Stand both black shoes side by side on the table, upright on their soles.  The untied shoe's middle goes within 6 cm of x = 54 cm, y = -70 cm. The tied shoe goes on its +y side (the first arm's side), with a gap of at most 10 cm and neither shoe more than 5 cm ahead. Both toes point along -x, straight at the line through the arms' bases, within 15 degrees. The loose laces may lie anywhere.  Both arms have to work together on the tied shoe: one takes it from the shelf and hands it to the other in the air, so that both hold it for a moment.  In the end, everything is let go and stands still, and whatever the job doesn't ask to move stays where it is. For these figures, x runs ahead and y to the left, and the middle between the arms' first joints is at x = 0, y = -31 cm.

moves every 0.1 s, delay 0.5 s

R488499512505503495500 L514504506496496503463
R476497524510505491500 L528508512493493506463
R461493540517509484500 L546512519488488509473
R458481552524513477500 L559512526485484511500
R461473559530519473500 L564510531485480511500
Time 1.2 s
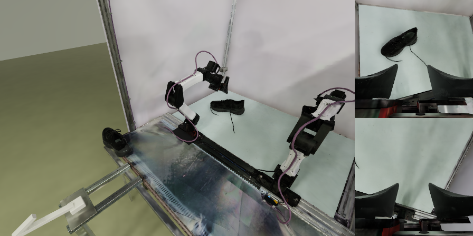C537 R678652426529578556589499455089 L578643523575553539556480420088

R466471562534524473500 L564508531485478511500
R470470561536528474500 L562508529485477510500
R471469560538530475500 L560514527484477511500
R473467557539530476500 L552524522484479512500
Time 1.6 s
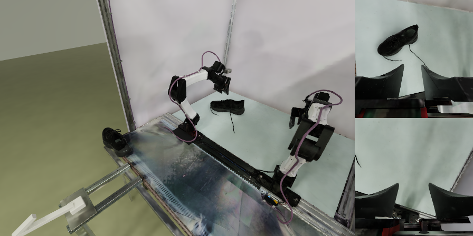C537 R666657432531575559590496457089 L586649525568564537561479424052

R472467554539529477500 L545530517484481512500
R477466543537526481500 L534529511486484511500
R480464534534523484500 L527524507488486509500
R493465516527518490500 L514512501493490506500
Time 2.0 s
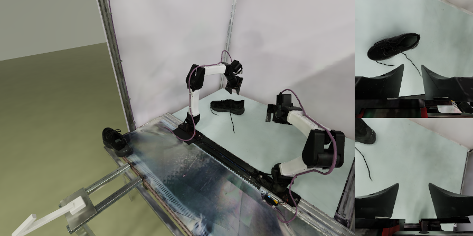C537 R646656450549551571586484452089 L608656536551578536576478439052

R502468503520514496500 L504503496496494504500
R507471495514510500500 L497495493498496502500
R506478494510508501500 L498491495
R504485495506505500500 L500490497
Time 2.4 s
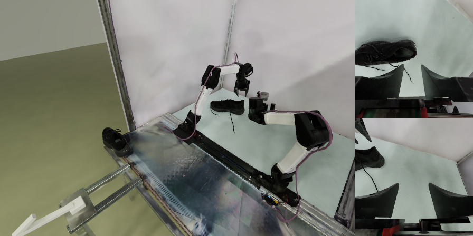C537 R632656468568518571574479436089 L624667545536588530588479456052

R503488496504504500500 L501490497
R501491498503502500500 L502491498
R500495499 L501493498
R499496500 L500496499
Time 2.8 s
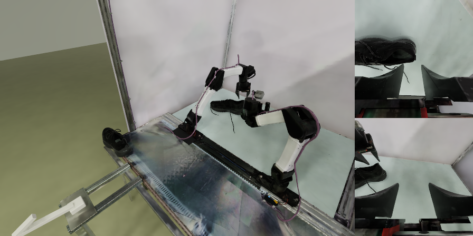C537 R630651472575503566565486426089 L626672545530591527591481463052

R498497501 L499497500
R498498501 L499498501
R498498501 L500498501
R499498501 L500498501
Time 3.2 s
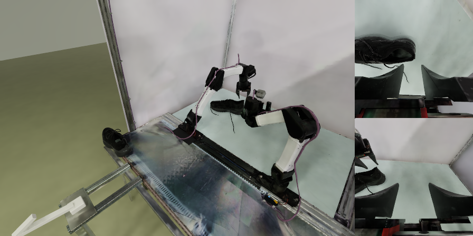C537 R631649471578500562562488422089 L626670544530591528591481464052

R500498501 L500498501
R500498501 L500498501
R500498501 L500498501
R500498501 L500498501
L500498501
L500498501
L500498501
L500498501
hold
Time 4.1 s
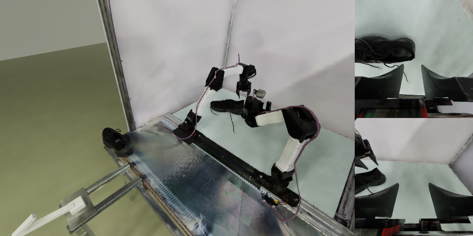C537 R631648471578499562562489422089 L626670544530591528592481464052

L500498501
hold
hold
L502508503
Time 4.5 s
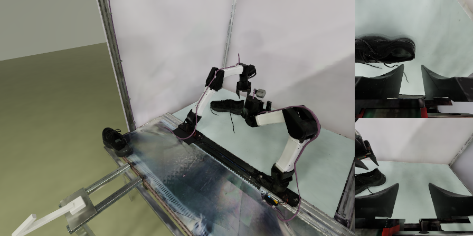C537 R631648471578499562562489422089 L626670544530591528592481464052

L505517505501501499500
L507527506
L507535506
L506536505
L506528504
L505528503
L504528503
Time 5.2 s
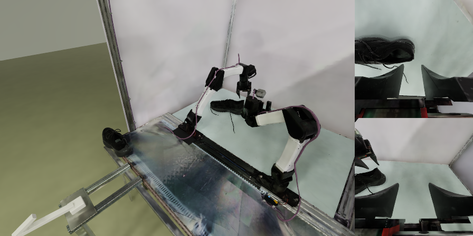C537 R631648471578500563562489422089 L627671545531591529591480464052

L503531502499501503500
L501534501498501504500
L500534501498501504500
L500535500498501504500
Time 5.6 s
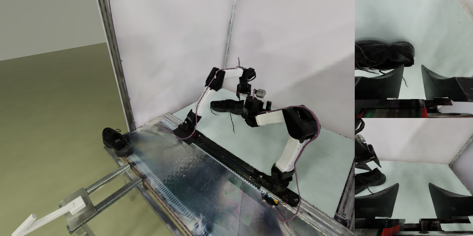C537 R631648471578500563562489423089 L629676546532590530591479464052

L499537500497501505500
L499536500497501505500
L499533500497501505500
L498533500497501505500
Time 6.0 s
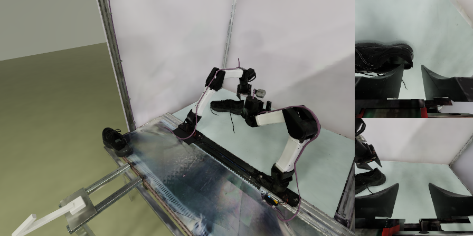C537 R631648471578500563562489423089 L631677547534589531590478463052

L497533499497501506482
L496533499497501506482
L496532499497501506487
L496532499497501506500
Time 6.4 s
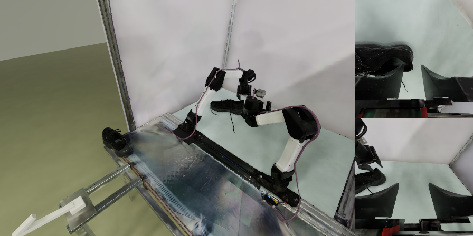C537 R631648471578500563562489423089 L631678547535588531590477463052

L496529498497501506500
L497519499498501504500
L499506500
L500496501500500499466
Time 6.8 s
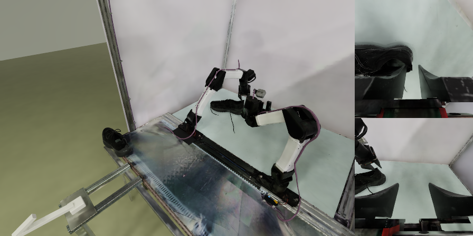C537 R631648471578500563562489423089 L632679547536588532590477463034

L501494501500500499466
L501494500500500498478
L501494499501500499479
L501495499501500499479
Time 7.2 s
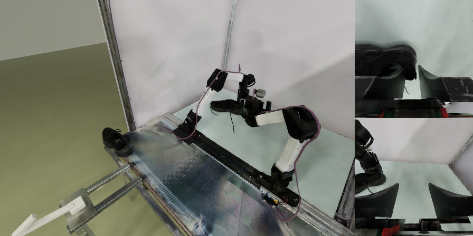C537 R631648471578500563562489423089 L630688546530591528591481463034

L501495500501500499479
L501495500
L501495500
L501495500
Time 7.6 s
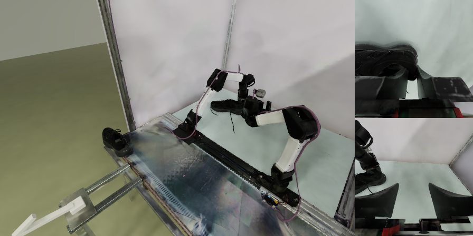C537 R631648471578500563562489422089 L630688547530591528591481463021

L500495501
L500495501
L500495501
L501495500
L500496501
L500496501
L500496501
L500496501
L500496501
L500496501
L500497500
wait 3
L499486500
L499472500
L503455497500493496490
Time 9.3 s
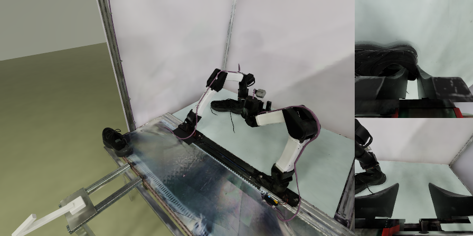C537 R631648471578500563562489422089 L630687547531591529591481463021

L507444495500485491490
L508450491499477487490
L508458487498471485490
L512465484498469483490
L514473483498467482490
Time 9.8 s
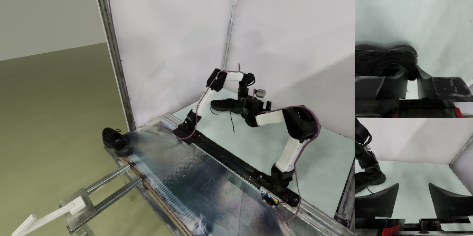C537 R631648471578500563562489422089 L630684547531591529591481463021

R491502511 L516479485498466482490
R483503523 L518480489498465481490
R472507541 L519477492499464480490
R463514551 L519475493500464479490
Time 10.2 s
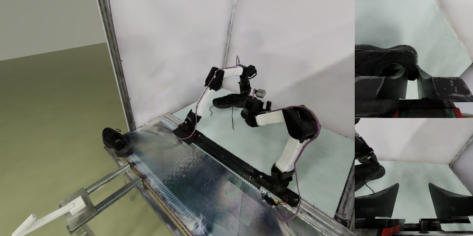C537 R631648471578500563562489422089 L632668546536586536593469481021

R459519557497501499500 L517474493500464479490
R458519559497502499500 L516474493500465479490
R469526554497503499500 L514475495500468481490
R479536548496503499500 L512475498500472482490
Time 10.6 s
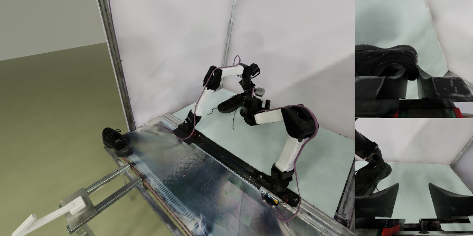C537 R629646475578499563563491423089 L635660541537581546589455509021

R492543534494503498500 L509480501501480487490
R499544526494503498500 L507491504501487492490
R502531514495502498500 L505500504501492497490
R504518507497502499500 L505502503501495499490
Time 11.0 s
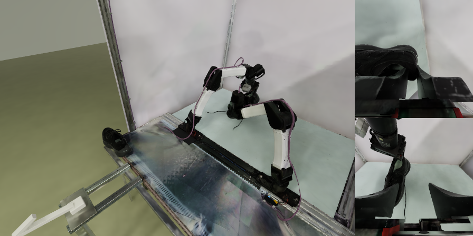C537 R615649494576498564564493424089 L638654537534575557573441534021

R506509502 L507502501501497499490
R505506501 L508501501
R505507501 L509503500
R505507501 L508507499
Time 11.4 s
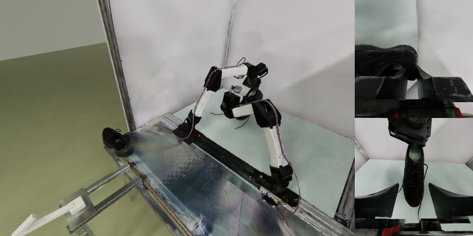C537 R610660506577499564564491424089 L639648536532571563558433546021

R504507501 L505510499
R503507500 L503508500
R501507500 L501502500
R500505499
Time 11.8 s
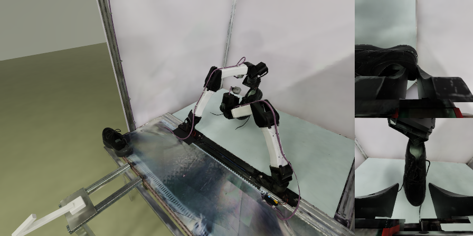C537 R610661507577500564564490423089 L639646537531569565556431547021

R500502499 L500498501
L500498501
hold
hold
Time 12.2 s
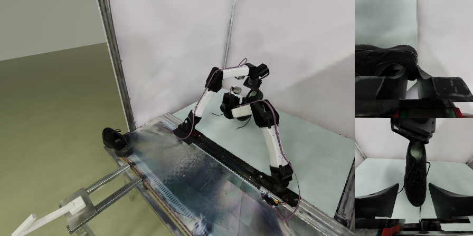C537 R611662507577500563563490423089 L640649537530570565557432547021

hold
hold
hold
hold
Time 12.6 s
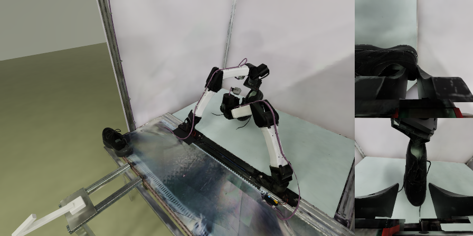C537 R611663507578500563563489423089 L641649537530570565557432547021

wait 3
R507499504
R515499507501498500500
R525499513
R532498518502497500500
R524499516502496500500
R518498518502495500500
R511499519502495500500
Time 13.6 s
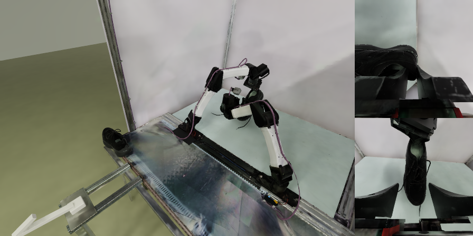C537 R611663507578500563562489422089 L641649537530570565556432547021

R510499519502495500500
R507501515501495500500
R509502513500496500500
R508502512500497500500
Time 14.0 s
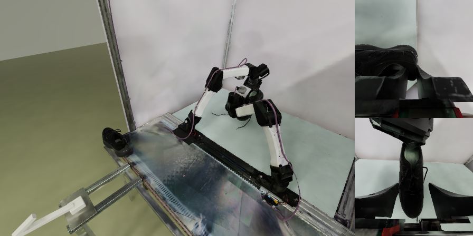C537 R622663510579500561560489421089 L641649537530570565556432547021

R506502512500497500500
R505504512500497499500
R504505509499497499500
R505504510499497499500
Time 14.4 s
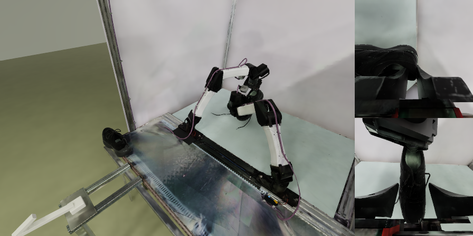C537 R625662514578499562562491422089 L641649537530570565556432547021

R505502509499497499500
R505501509
R503502507
R501503506
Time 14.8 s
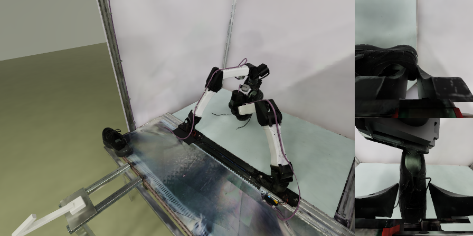C537 R627662516578499563562491422089 L641649537530570565556432547021

R500504505
R499503505
R499503505
R500503504
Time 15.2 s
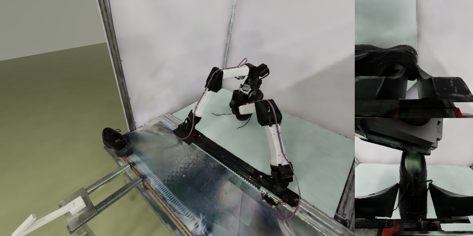C537 R629662518578499563562491422089 L641649537530570565556432547021

R500503504
R501502502
hold
hold
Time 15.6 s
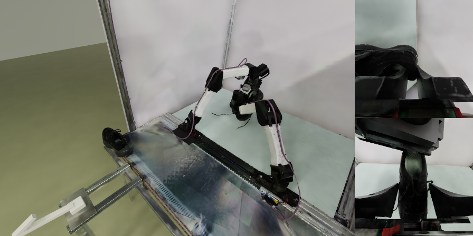C537 R629662518578499563563491423089 L641649537530570565556432547021

hold
hold
R500499499500500500460
R500499499500500500460
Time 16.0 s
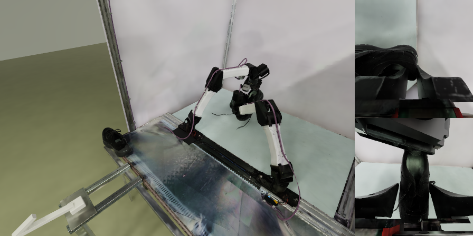C537 R629663519576499565564491424089 L641649537530570565556432547021

R499499500500500500460
R499499500501500500460
R499499500501500500460
hold
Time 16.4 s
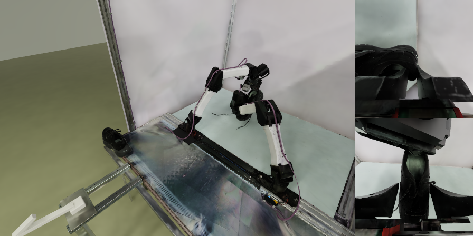C537 R629663519576499565564490424086 L641649537530570565556432547021

hold
hold
hold
L500501499499500500531
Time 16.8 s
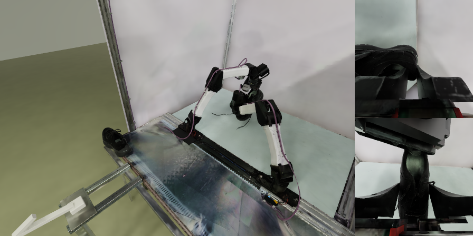C537 R629663519576499565564490424083 L641648537530570565556432547021

L500501499499500500531
L500501499499500500529
R500496499 L500506500
R500491499 L500512500499500503500
R500489499503500501490 L501514500499500503500
R500490499503500501490 L501513500499500503500
R500490499503500501490 L501513500499500503500
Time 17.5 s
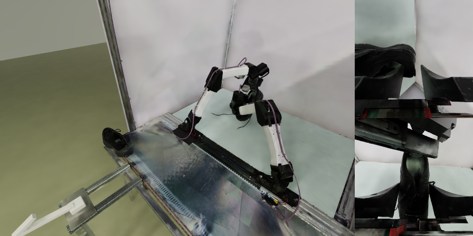C537 R629665519576500565564489424083 L641646537532569565555430546050

R500490499 L501512500499500503500
R500490499 L490498501498499504500
R500490499 L479484502496498504500
R500491499 L458474511492497504500
R500491499 L440464522489495502500
R510492485 L421469530486493502500
R519493471 L409467530484492500500
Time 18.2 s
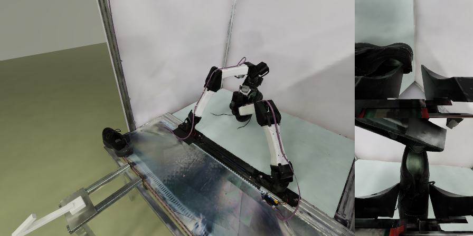C537 R629666519576500565564488424083 L641646536532569565555430546051

R536495455502500502490 L406470519484494498500
R550492450503501504490 L406481510482495499500
R564492452503501507490 L408493500481496499500
R570495457501501509490 L410499495481496498500
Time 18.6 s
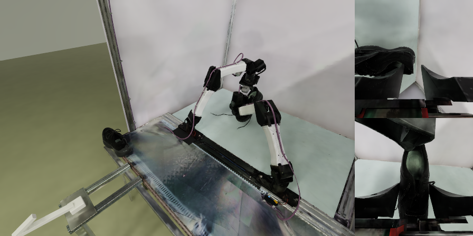C537 R629666519576500565564488425083 L631643541526575561556437554051

R570500462499499511490 L411504486482495496500
R567508465495497511490 L412503480484495493500
R565517465492496512490 L416504471486493492500
R563522466490495513490 L420507465488492492500
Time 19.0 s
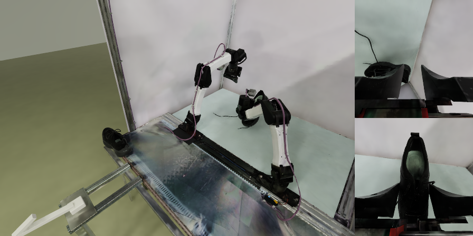C537 R639666505576504565565486425083 L602635552522583552545444570051

R563523466490494513490 L425515459490491494500
R562522465490494514490 L429521456491490495500
R562521465490494514490 L432529454492488499500
R561519465491494514490 L435533455493487502500
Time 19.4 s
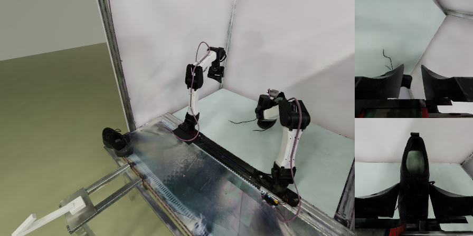C537 R664662490578509562563493423083 L573637552519590540532456584051

R561518467491493513490 L437537455493487507500
R563512469492493513490 L437540457493486510500
R565504473494493511490 L434538457491486513500
R568503475494492510490 L431536457489485516500
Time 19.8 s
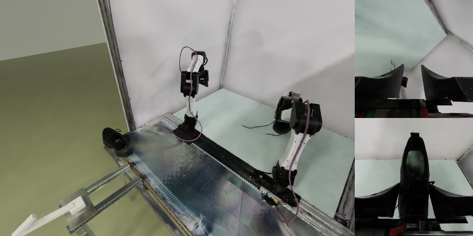C537 R687665477576523561563495423083 L546643542517592535513463592051

R568514474492492511490 L427527455486486516500
R567528472489492514490 L426521452483487516500
R555548475488492514490 L427512446481489512500
R544559479490492513490 L430506442479491509500
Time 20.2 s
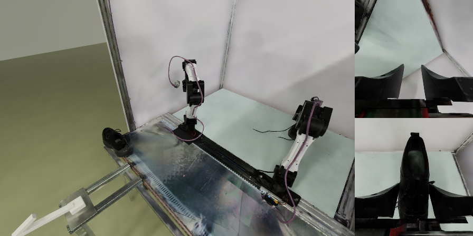C537 R708669462572538558564498423083 L524654530506595531494469595051

R523566491492492509490 L433500438479493504500
R509566500495493507490 L434491437480495503500
R503551508497494503490 L435485436483496503500
R502540510499494500490 L436483435484497502500
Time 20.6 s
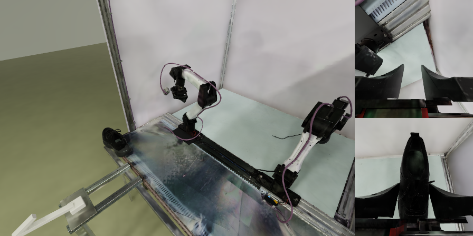C537 R731666451569545557564501423083 L500662517485597521472476593051

R504530509499496499490 L437484433485497502500
R505526508499496498490 L436486433485496501500
R504525507499497499490 L436490433486496501500
R503526507499497500490 L436493433486495501500
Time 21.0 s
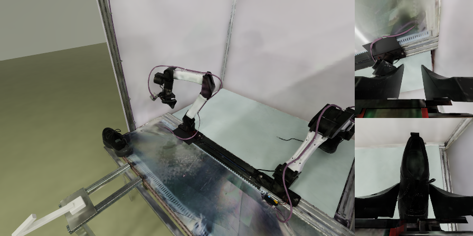C537 R739680444562556555565503424083 L478664498484599498454494589051

R502527506498497501490 L436495433487495502500
R502526506498497501490 L435497433487494502500
R502525505498497501490 L436500433487494503500
R501524506498497501490 L438502433487494504500
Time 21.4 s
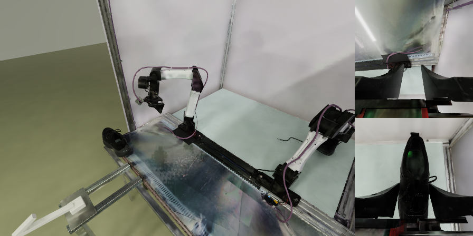C537 R739684445562555556566503425083 L459661478486598484444506583051

R501524505498497501490 L445503437487494505500
R501524505498497501490 L451502441488494505500
R500523505498497502490 L461499450489495505500
R499517503498498502490 L468497456490496505500
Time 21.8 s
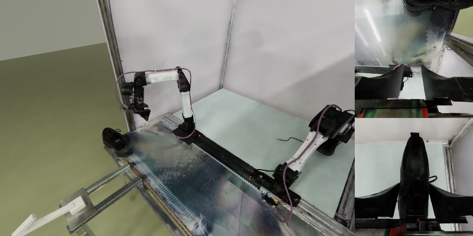C537 R739685445562554557566502425083 L439663458489596474437514577051

R499507502 L482495471493498503500
R498506502 L491492482494499502500
R498505501 L497491490496500502500
R499505501 L498491493496500501500
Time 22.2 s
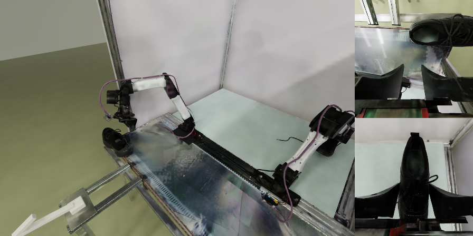C537 R740688446561555557567502426083 L421667440488593464431518570051

R499505501 L498491494496501501500
R499504500 L498491494497501501500
R498504500 L499492495497500501500
R498504500 L500495496
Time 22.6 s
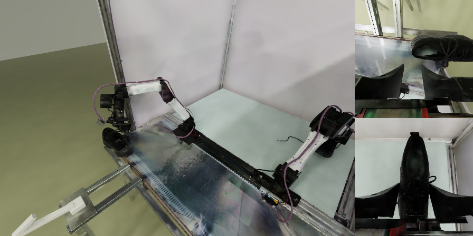C537 R740690446561555557568501427083 L416668433487591460428519567051

R498504500 L502499498
R498504500
R498504500
R498504499
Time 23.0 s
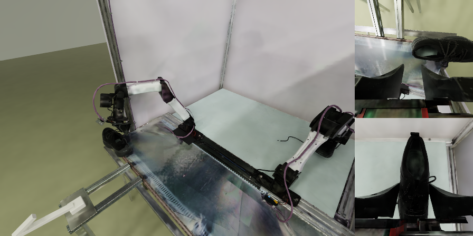C537 R740690446561554557568501427083 L415667432486590458428520567051

R498504499
R497504499
R497504499
R497504499
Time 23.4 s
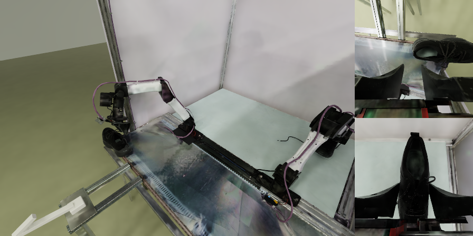C537 R740690446561554557568501427083 L415666431486589457428521567051

R497504499
R497504499
R497504499
R497504499
R497504499
R498503499
R498503499
R498503499
R498503499
R498503499
R498503499
R498503499
R498503499
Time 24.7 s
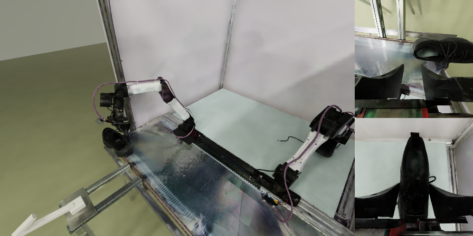C537 R741690447561554558568501427083 L415666431486589457428521566051

R498503499
R498503499
R498503499
R498503499
R498503499
R498503499
R498503499
R498502499
R498502499
R498502499
R498502499
R498502499
R498502499
R498502499
R498502499
R498502499
R498502499
R498500499500500500514 L495506499501502500500
R498498498500500499507 L490513497501503500500
R498496498500500499506 L487524495502503500500
R504488499501501495500 L485535492502503500500
R510469501503501491500 L486544489
R510458500504501490500 L486547488
R506445497504501490500 L486544488
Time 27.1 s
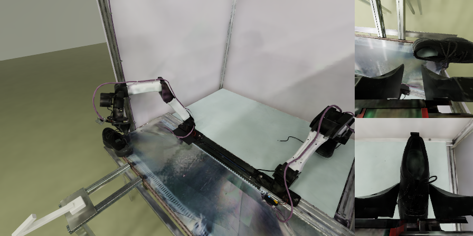C537 R740691446560556557568502427085 L415666431486589457428521567051

R503430493504501489500 L486540489
R498420487505501488500 L486532491
R505423491506501485500 L487524493
R504422488506501484500 L489521494
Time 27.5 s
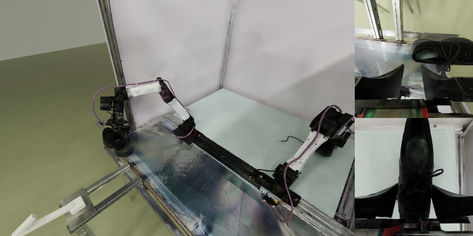C537 R736695445556562556568504427088 L415672430486590459430520568051

R506429489506501483500 L491520495
R503434485505502484500 L493520496
R504435483505502484500 L494518496
R508435483505502483500 L494517497
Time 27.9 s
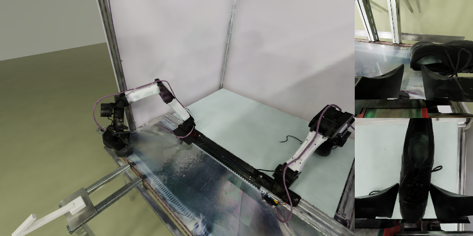C537 R731690442552566555569507427088 L413680428486590459430520568051

R511438484505503482500 L495517497
R515446488505503482500 L495517497
R516450490504503483500 L495517497500501499482
R518451491504502483500 L496515498500501499482
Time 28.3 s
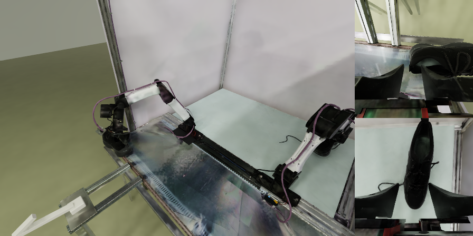C537 R725681440550566556570508429088 L412681427484590459430519568051

R518451490504502482500 L498509499500501499487
R519447490505502481500 L498502499
R519445491505502480500 L498498499
R519446491505502480500 L498497499
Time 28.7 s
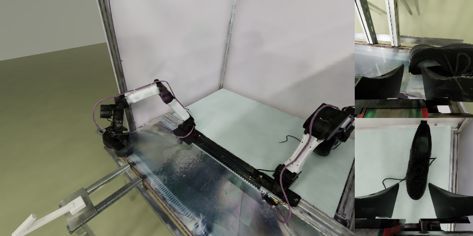C537 R721675436550565557569509428088 L412682427484590459430519569049

R519449492505502481500 L499497499
R520453493504502481500 L499497500500499501466
R522455494504502481500 L499497500500499501466
R523457495504502481500 L499497500500499501478
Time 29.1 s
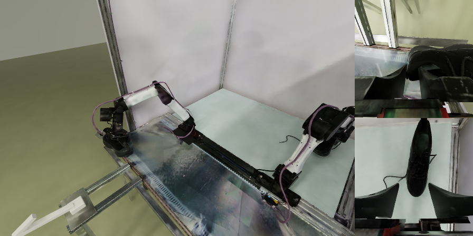C537 R719674435549566556569510428088 L411686427485590459431520569034

R523456495504502481500 L499497500500499501481
R523456495504502481500 L499497500500499501481
R524456495504502481500 L499497500500499501481
R523458497504502481500 L500497500
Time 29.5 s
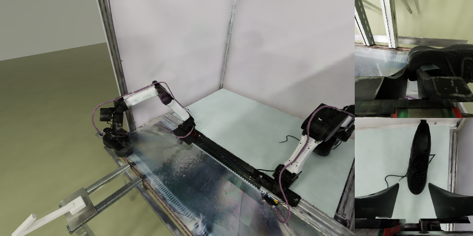C537 R718672434550566557569510428088 L411686427485590459431520570021

R521465500504502483500 L500497500
R518475503504502487500 L500497500
R515486504503501491500 L499497500
R511493503502501495500 L499497500
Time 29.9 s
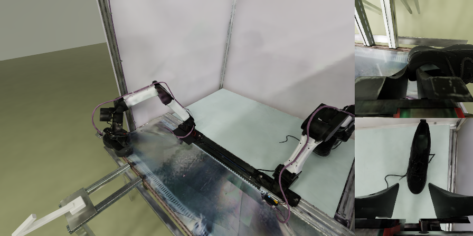C537 R718671433550565557569509428088 L411686427485590459431520570020

R507496503501501497500 L499497500
R504500502 L498497499
R502502501 L497497499
R500503501 L497497499
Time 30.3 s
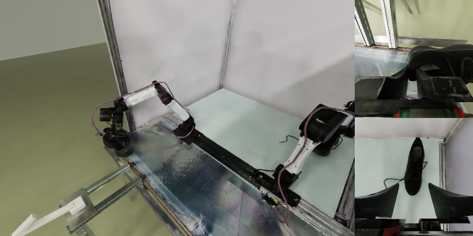C537 R722662432558557558570503428088 L411686427485590459431520570020

R499504501 L497498499
R499504501 L497498499
R499504501 L498499499
R499504501 L498498499
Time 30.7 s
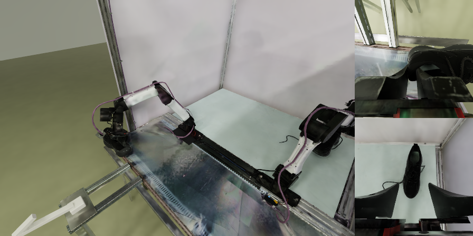C537 R724660432561554558569501428088 L412686427486590460431520569020

R499504501 L498499499
R499503501 L498499499
R499502501 L498499500
L498499500
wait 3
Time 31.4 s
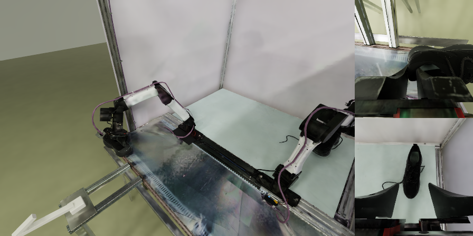C537 R724660432561554558569501427088 L412686427486590460431520569020

hold
L502488495499501500490
L504476490
L511462477497504501490
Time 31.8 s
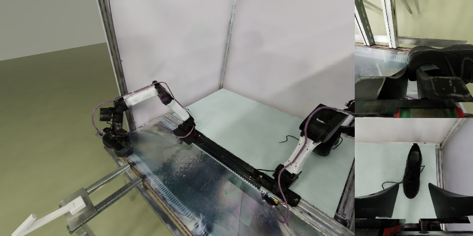C537 R724661432561554558569501427088 L411686427485590459430520569020

L519454467495507501490
L533451458492511499490
L543442455490514498490
L550431457487519499490
L556428462485523498490
L560432481484528496490
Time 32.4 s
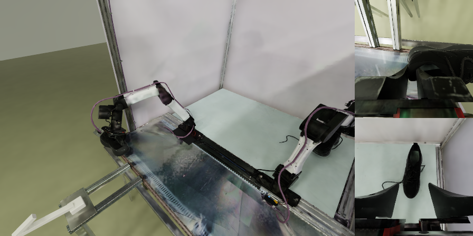C537 R724661432561554558569501427088 L411680422483589457430519568020

L560438497484533493490
L552449526487537492490
L545456546490539491490
L535469567494541492490
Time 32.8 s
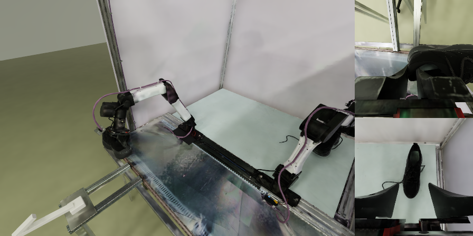C537 R724661432561554558569501427088 L423665407480584450434526571020

L530481579498541491490
L527496589502541491490
L527506592504539490490
L529514591506538490490
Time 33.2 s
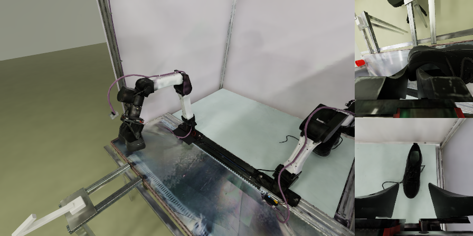C537 R724661432561554558569501427088 L443645405471577444453539579020

L532518590506537490490
L535520588507536490490
L538523586508536490490
L539524581508536491490
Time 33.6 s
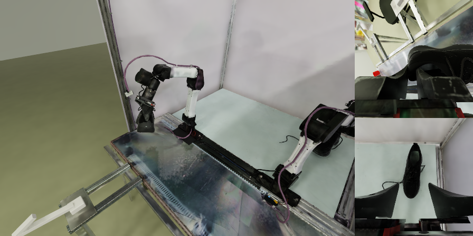C537 R724661432561554558569501427088 L453634428454575452484546588020

L540525576508535491490
L540526569508534491490
L539524564508532491490
L538524557508530490490
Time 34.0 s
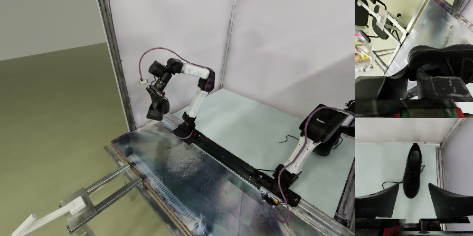C537 R724661432561554558569501427088 L461634455442577473516544588020

L537522553508529490490
L535522548506528488490
L535521546505527488490
L537520544503526488490
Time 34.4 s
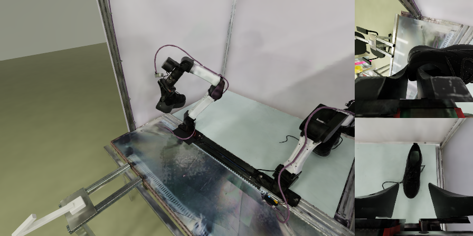C537 R724661432561554558569501427088 L473636479436577501549540578020

L539520543501526487490
L544521541498525487490
L546521539495524488490
L552522538492524489490
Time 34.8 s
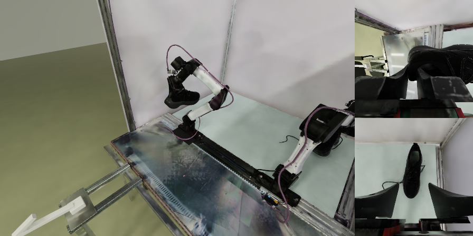C537 R724661432561554558569501427088 L484638497444577530576532557020

L556523536490523491490
L563522531489523494490
L568521527490524496490
L575519521491524499490
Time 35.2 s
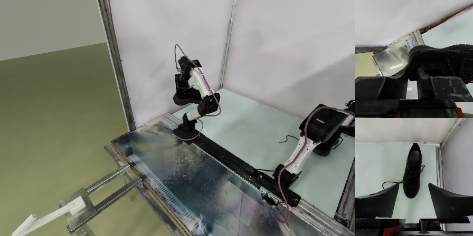C537 R724661432561554558569501427088 L498641511465579551593523528020

L579517516493524501490
L584513509495524502490
L587509504497525503490
R487497504501495500500 L589505499500524502490
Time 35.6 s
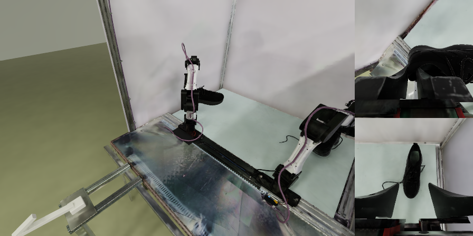C537 R724661432561554558569501427088 L516645522489585552598516494020

R473495508501491500500 L589501494502525502490
R452491514502485499500 L589503489502525502490
R433488518503479499500 L588504486502525503490
R418484522503474498500 L588507483503525503490
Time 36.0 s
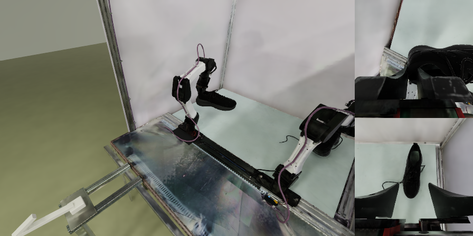C537 R724661432561554558569501427088 L541651526502590544591517461020

R415482524504472498500 L587508480504526503490
R413487523503471498500 L586510478505527503490
R412492522502470499500 L585512476506529503490
R412496521501470500500 L582514476507530503490
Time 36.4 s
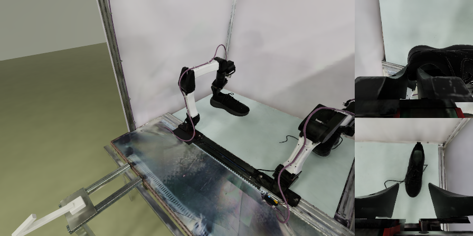C537 R719660434557554562572502431088 L570652523513590542575519437020

R412496520501470500500 L579516475507530503490
R413496519501471500500 L570517477508528503490
R413497518501471500500 L563517478508527503490
R414500517501472500500 L550515481507523503490
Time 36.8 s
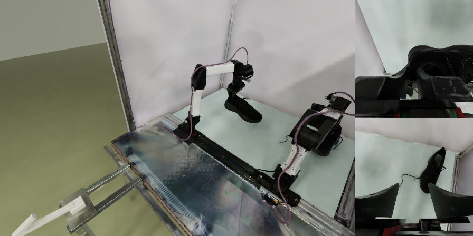C537 R696652442542548577587503451088 L597654516521589540556522420020

R416504517501473500500 L542512483507521502490
R430523516500479500500 L526508489505515502490
R444538515499486500500 L514505493504510502490
R465545512499493500500 L506502496503507502490
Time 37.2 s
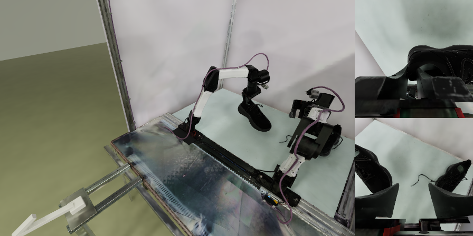C537 R671647451519544588597503478088 L621659509531587538534527410020

R480541512 L504501497502505502490
R495523510503502498500 L503502497502504502490
R501512508503502498500 L503503496502504502490
R502505504503502499500 L501504496501503502490
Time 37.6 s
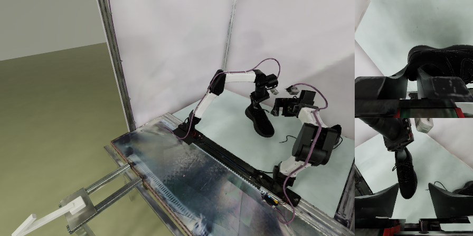C537 R646647457495543590600503505088 L633663505536586536519531407020

R501503502 L500504496501503502490
R500506501 L500503498
R499507500
R499507499
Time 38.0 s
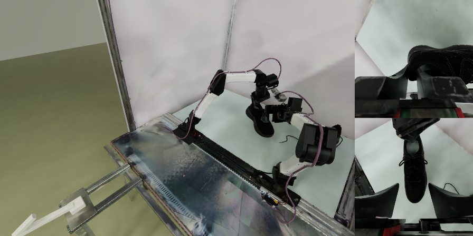C537 R638658460490545589599503510088 L634662505537586536516532407020

R499504499
R499502500
hold
hold
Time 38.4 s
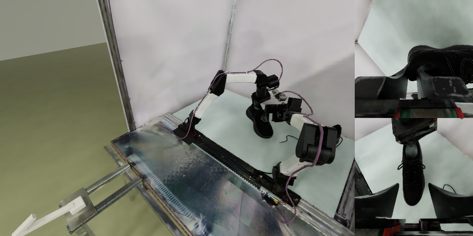C537 R639658461491542590600502509088 L635663503537586536513533407020

L499502501
L499502501
L499502501
L498502501
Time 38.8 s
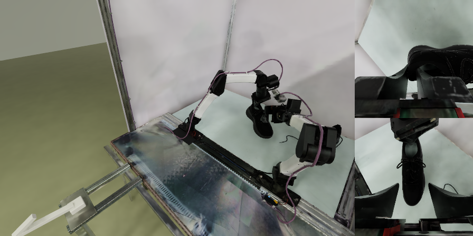C537 R639659461492543590600502508088 L635663503537586536513534407020

L498502501
L498502500
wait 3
R499505507
R497509514500501499500
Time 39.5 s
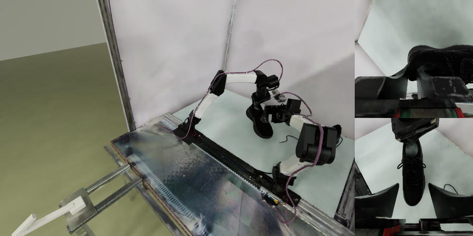C537 R638659461491543590600502508088 L635663503537586536513534407020

R495514524501502498500
R496517531501503498500
R500510525502503498500
R504505524503503498500
R505498523504503498500
R504497525505502498500
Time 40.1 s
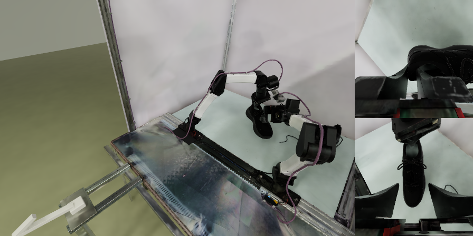C537 R637661463491543590600502509088 L635664503537586536513534407020

R503495521504501499500
R504490521505501499500
R503486520506501499500
R502486521506501499500
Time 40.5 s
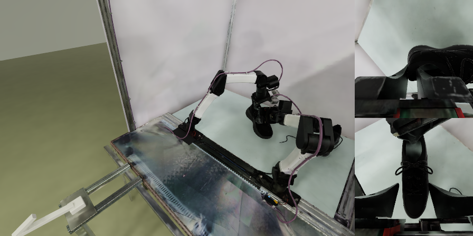C537 R636668469492546589600501508088 L635664503537586536513534407020

R501488520505501499500
R502487517505500499500
R501487517505500499500
R501488517505500499500
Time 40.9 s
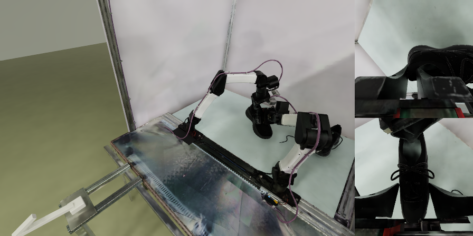C537 R636671472493546588600501507088 L634664504536586536513534407020

R501488516504500499500
R501487514504500499500
R501486512504500500500 L501498500
R501486510504500500500
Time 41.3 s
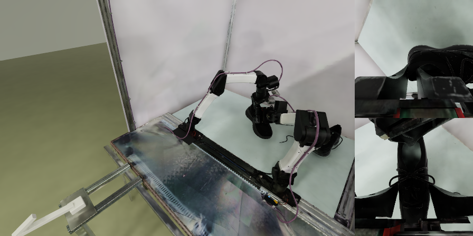C537 R636672475494546589600501506088 L634664504536586536513534407020

R501486510504500500500 L501498500
R501486510504499499500
R501488508504499499500
R500493505
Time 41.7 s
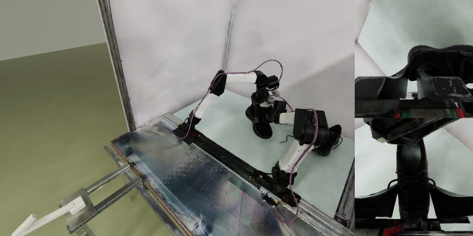C537 R636673477494546589600500506088 L634664504536586536513534407020

R500498502
hold
hold
hold
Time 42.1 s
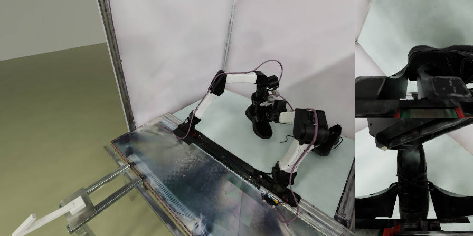C537 R636670479495544590600500506088 L634664504536586536513534407020

hold
hold
hold
hold
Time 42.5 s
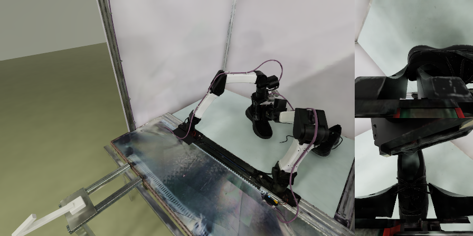C537 R636669480495542591600500506088 L634664504536586536513534407020

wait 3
R500500500500500500460
R500500500500500500460
R500500500500500500460
R501500500500501500460
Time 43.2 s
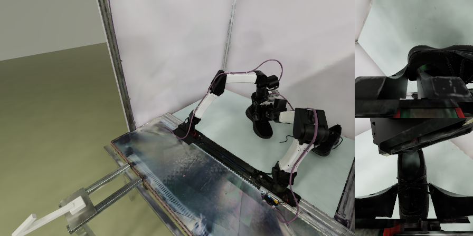C537 R636669480495542591600500506088 L634663504536586536513534407020

R501500500500501500460
hold
hold
hold
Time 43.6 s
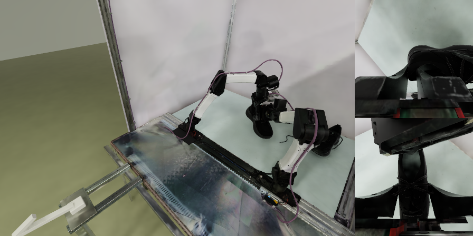C537 R636669480494542591600500506083 L635663504537586536513534407020

hold
L500500500500500500532
L500500500500500500532
L500501500500500500530
R500496500 L498503501
R500492501 L496504502
R500492502 L496504502
R500492502 L496504501
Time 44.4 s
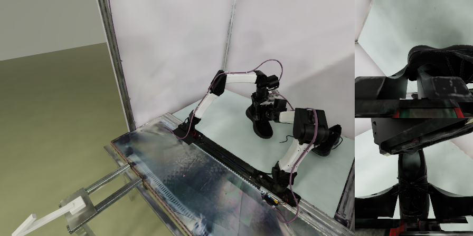C537 R636670479494543590600500506083 L635663503537586536513533407034

R500492501 L496504501
R500492501 L496504501
R500492502 L493491501
R500492501 L491476500
R500493501 L482461500
R499494500 L474450501
R511497489 L454464505
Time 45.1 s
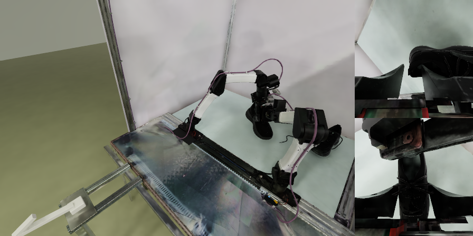C537 R636671479494545589600500506083 L635663503538586535513532406051

R523501477500502500490 L438476508501499504500
R547505477498510501490 L432487510501500504500
R566508481496517502490 L437492512
R578511492493523502490 L452497512
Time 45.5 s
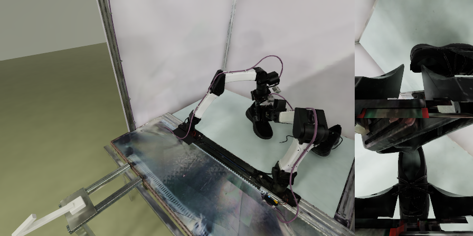C537 R636671479495543590600500506083 L634656503539585535514532406051

R581513498492526504490 L464502510
R583513505491529505490 L483504506
R586515505491531506490 L495506503500502502500
R587517502490533507490 L504506501499502502500
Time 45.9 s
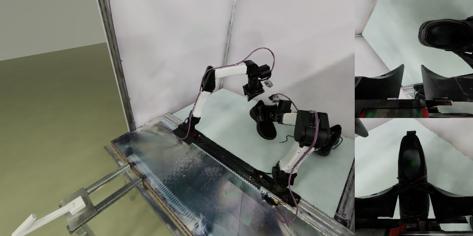C537 R644668475500540591600500500083 L616647504538585535514532406051

R588518499490533507490 L506508500499502502500
R589520498490534507490 L505508500499502502500
R588522496490535508490 L505508500499502503500
R575537494490531507490 L504507500499502503500
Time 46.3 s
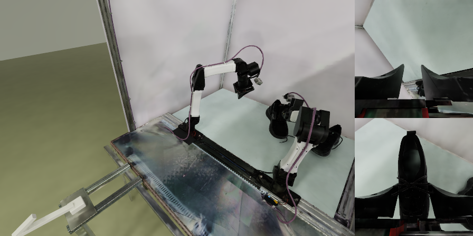C537 R667667475522542588597500476083 L602645506538585537515533407051

R562552491491526507490 L503507500500502503500
R537563488491518507490 L503506500
R520566488493511506490 L502502500
R511551492496507504490
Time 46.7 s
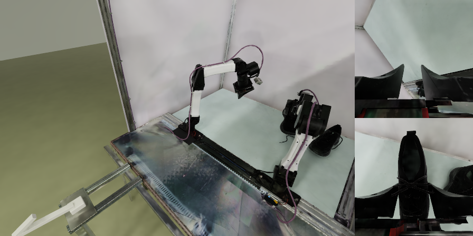C537 R692666479546546576585502448083 L603645506539585536515533407051

R508537494498505502490
R508529494498504501490
R508528494498504501490
R506530492497504502490
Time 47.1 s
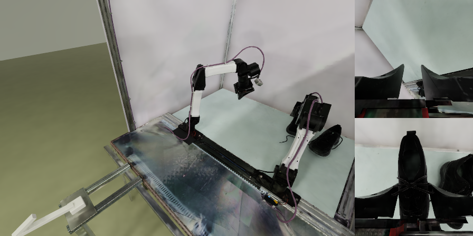C537 R708677478559553562572501431083 L603646506537586535513533407051

R505532491496504503490
R504531490495504503490
R504529489495504504490
R503527489495503503490
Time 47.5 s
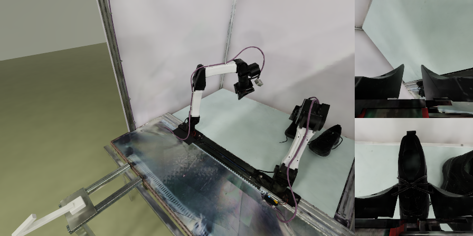C537 R709683479560552561571502429083 L604647507537586535512533407051

R503526490495503504490
R503526490495503504490
R503526490495503504490
R503524490495503503490
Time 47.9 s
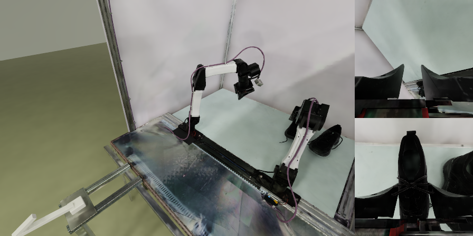C537 R710684479560551561570502429083 L604647507537586535512533407051

R503518491496503502490
R502509493497502501490
R501503496
R501504496
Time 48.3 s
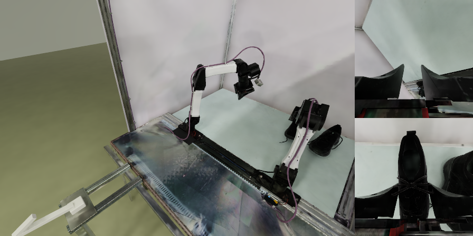C537 R710685479560551561570502429083 L604647507537586535512533407051

R501503496
R500503496
R500503497
R500503497
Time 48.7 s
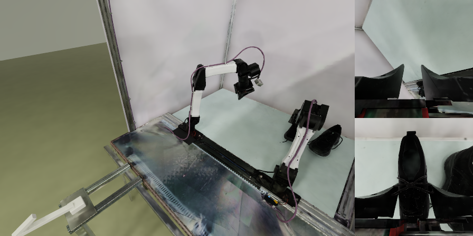C537 R710690478560554559569502428083 L604647507537586535512533407051

R500503497
R499503498
R499503498
R499503498
R499503499
R499503499
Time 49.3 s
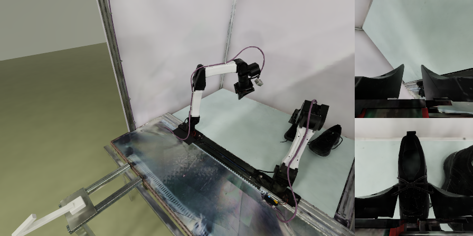C537 R711690477561554558568501427083 L604646507537586535512533407051

R499502499
R499502499
R499502499
R499502499
R499501501
R499500503500500500490
R499500503500500500514
R499500503500500500506
R499500503500500500506
R499499504
R499498505
R499498505
R499496505
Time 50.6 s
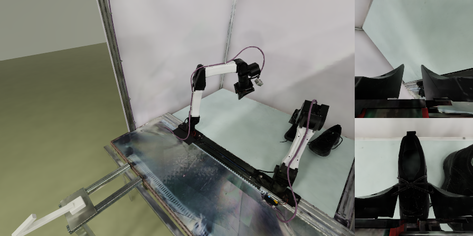C537 R711690477561555557568501426085 L604646507537586536512533407051

R499495505
R497487503
R495479501
R490466497
R486453493
R477440485503499499500
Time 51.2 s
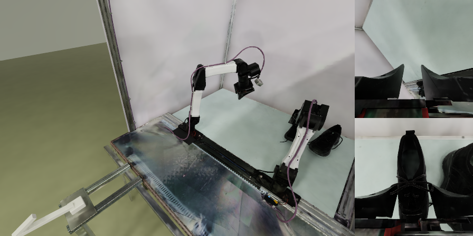C537 R711690476562555556567500426087 L604646507537586536512533407051

R471429479504499498500
R466431475505499497500
R462444472503499499500
R462464474
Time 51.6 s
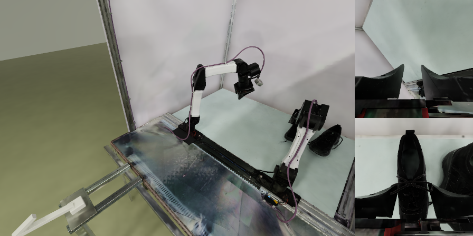C537 R710689476561557555567500426087 L604646507537586536512533407051

R464477478499499503500
R473491485499499503500
R481497490499500503500
R486500495
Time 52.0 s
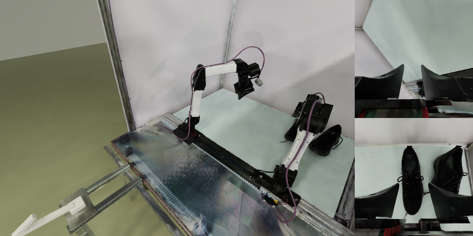C537 R706670469563553557567500426088 L604646507537586536512533407051

R488501498
R489499499
R489498501503499502500
R491497500503499501500
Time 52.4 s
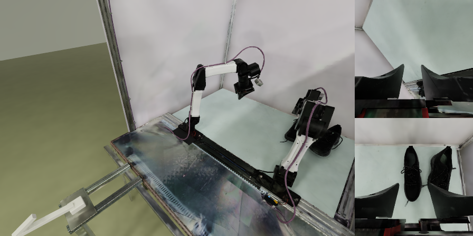C537 R699661464563553557567499426088 L604646507537586536512533407051

R494493501503499500500
R497493501
R499496503
R500500503
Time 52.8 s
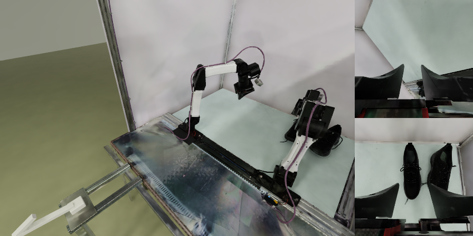C537 R698662463563555555567498426088 L604646507537586536512533407051

R500501503
R500501502
R500501502
R500501502
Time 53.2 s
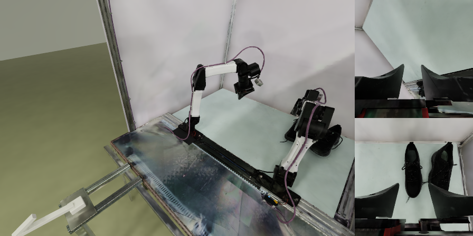C537 R696661462562554556567500426088 L604646507537586536512533407051

R501501502
R501501502
R501501501
R501502501
R501502500
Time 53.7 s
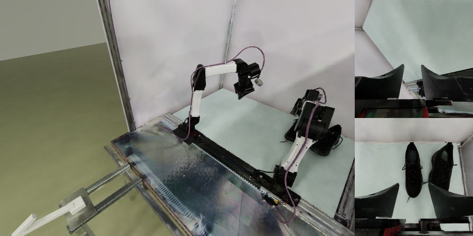C537 R696661462562554557567500426088 L604646507537586536512533407051

R501502500
R501502500
R501502500
R500502500
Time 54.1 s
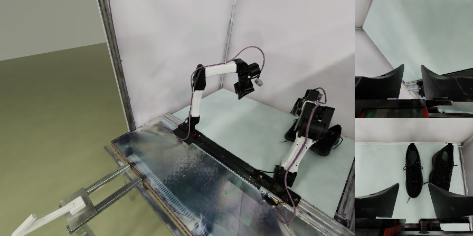C537 R696660463562554557568501426088 L604646507537586536512533407051

R501503500
R500502500
R500502500
R500502500
R500502500
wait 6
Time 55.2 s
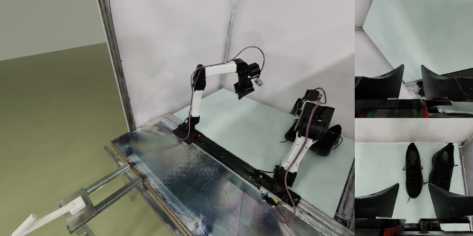C537 R696661463562554557568501426088 L604646507537586536512533407051

done
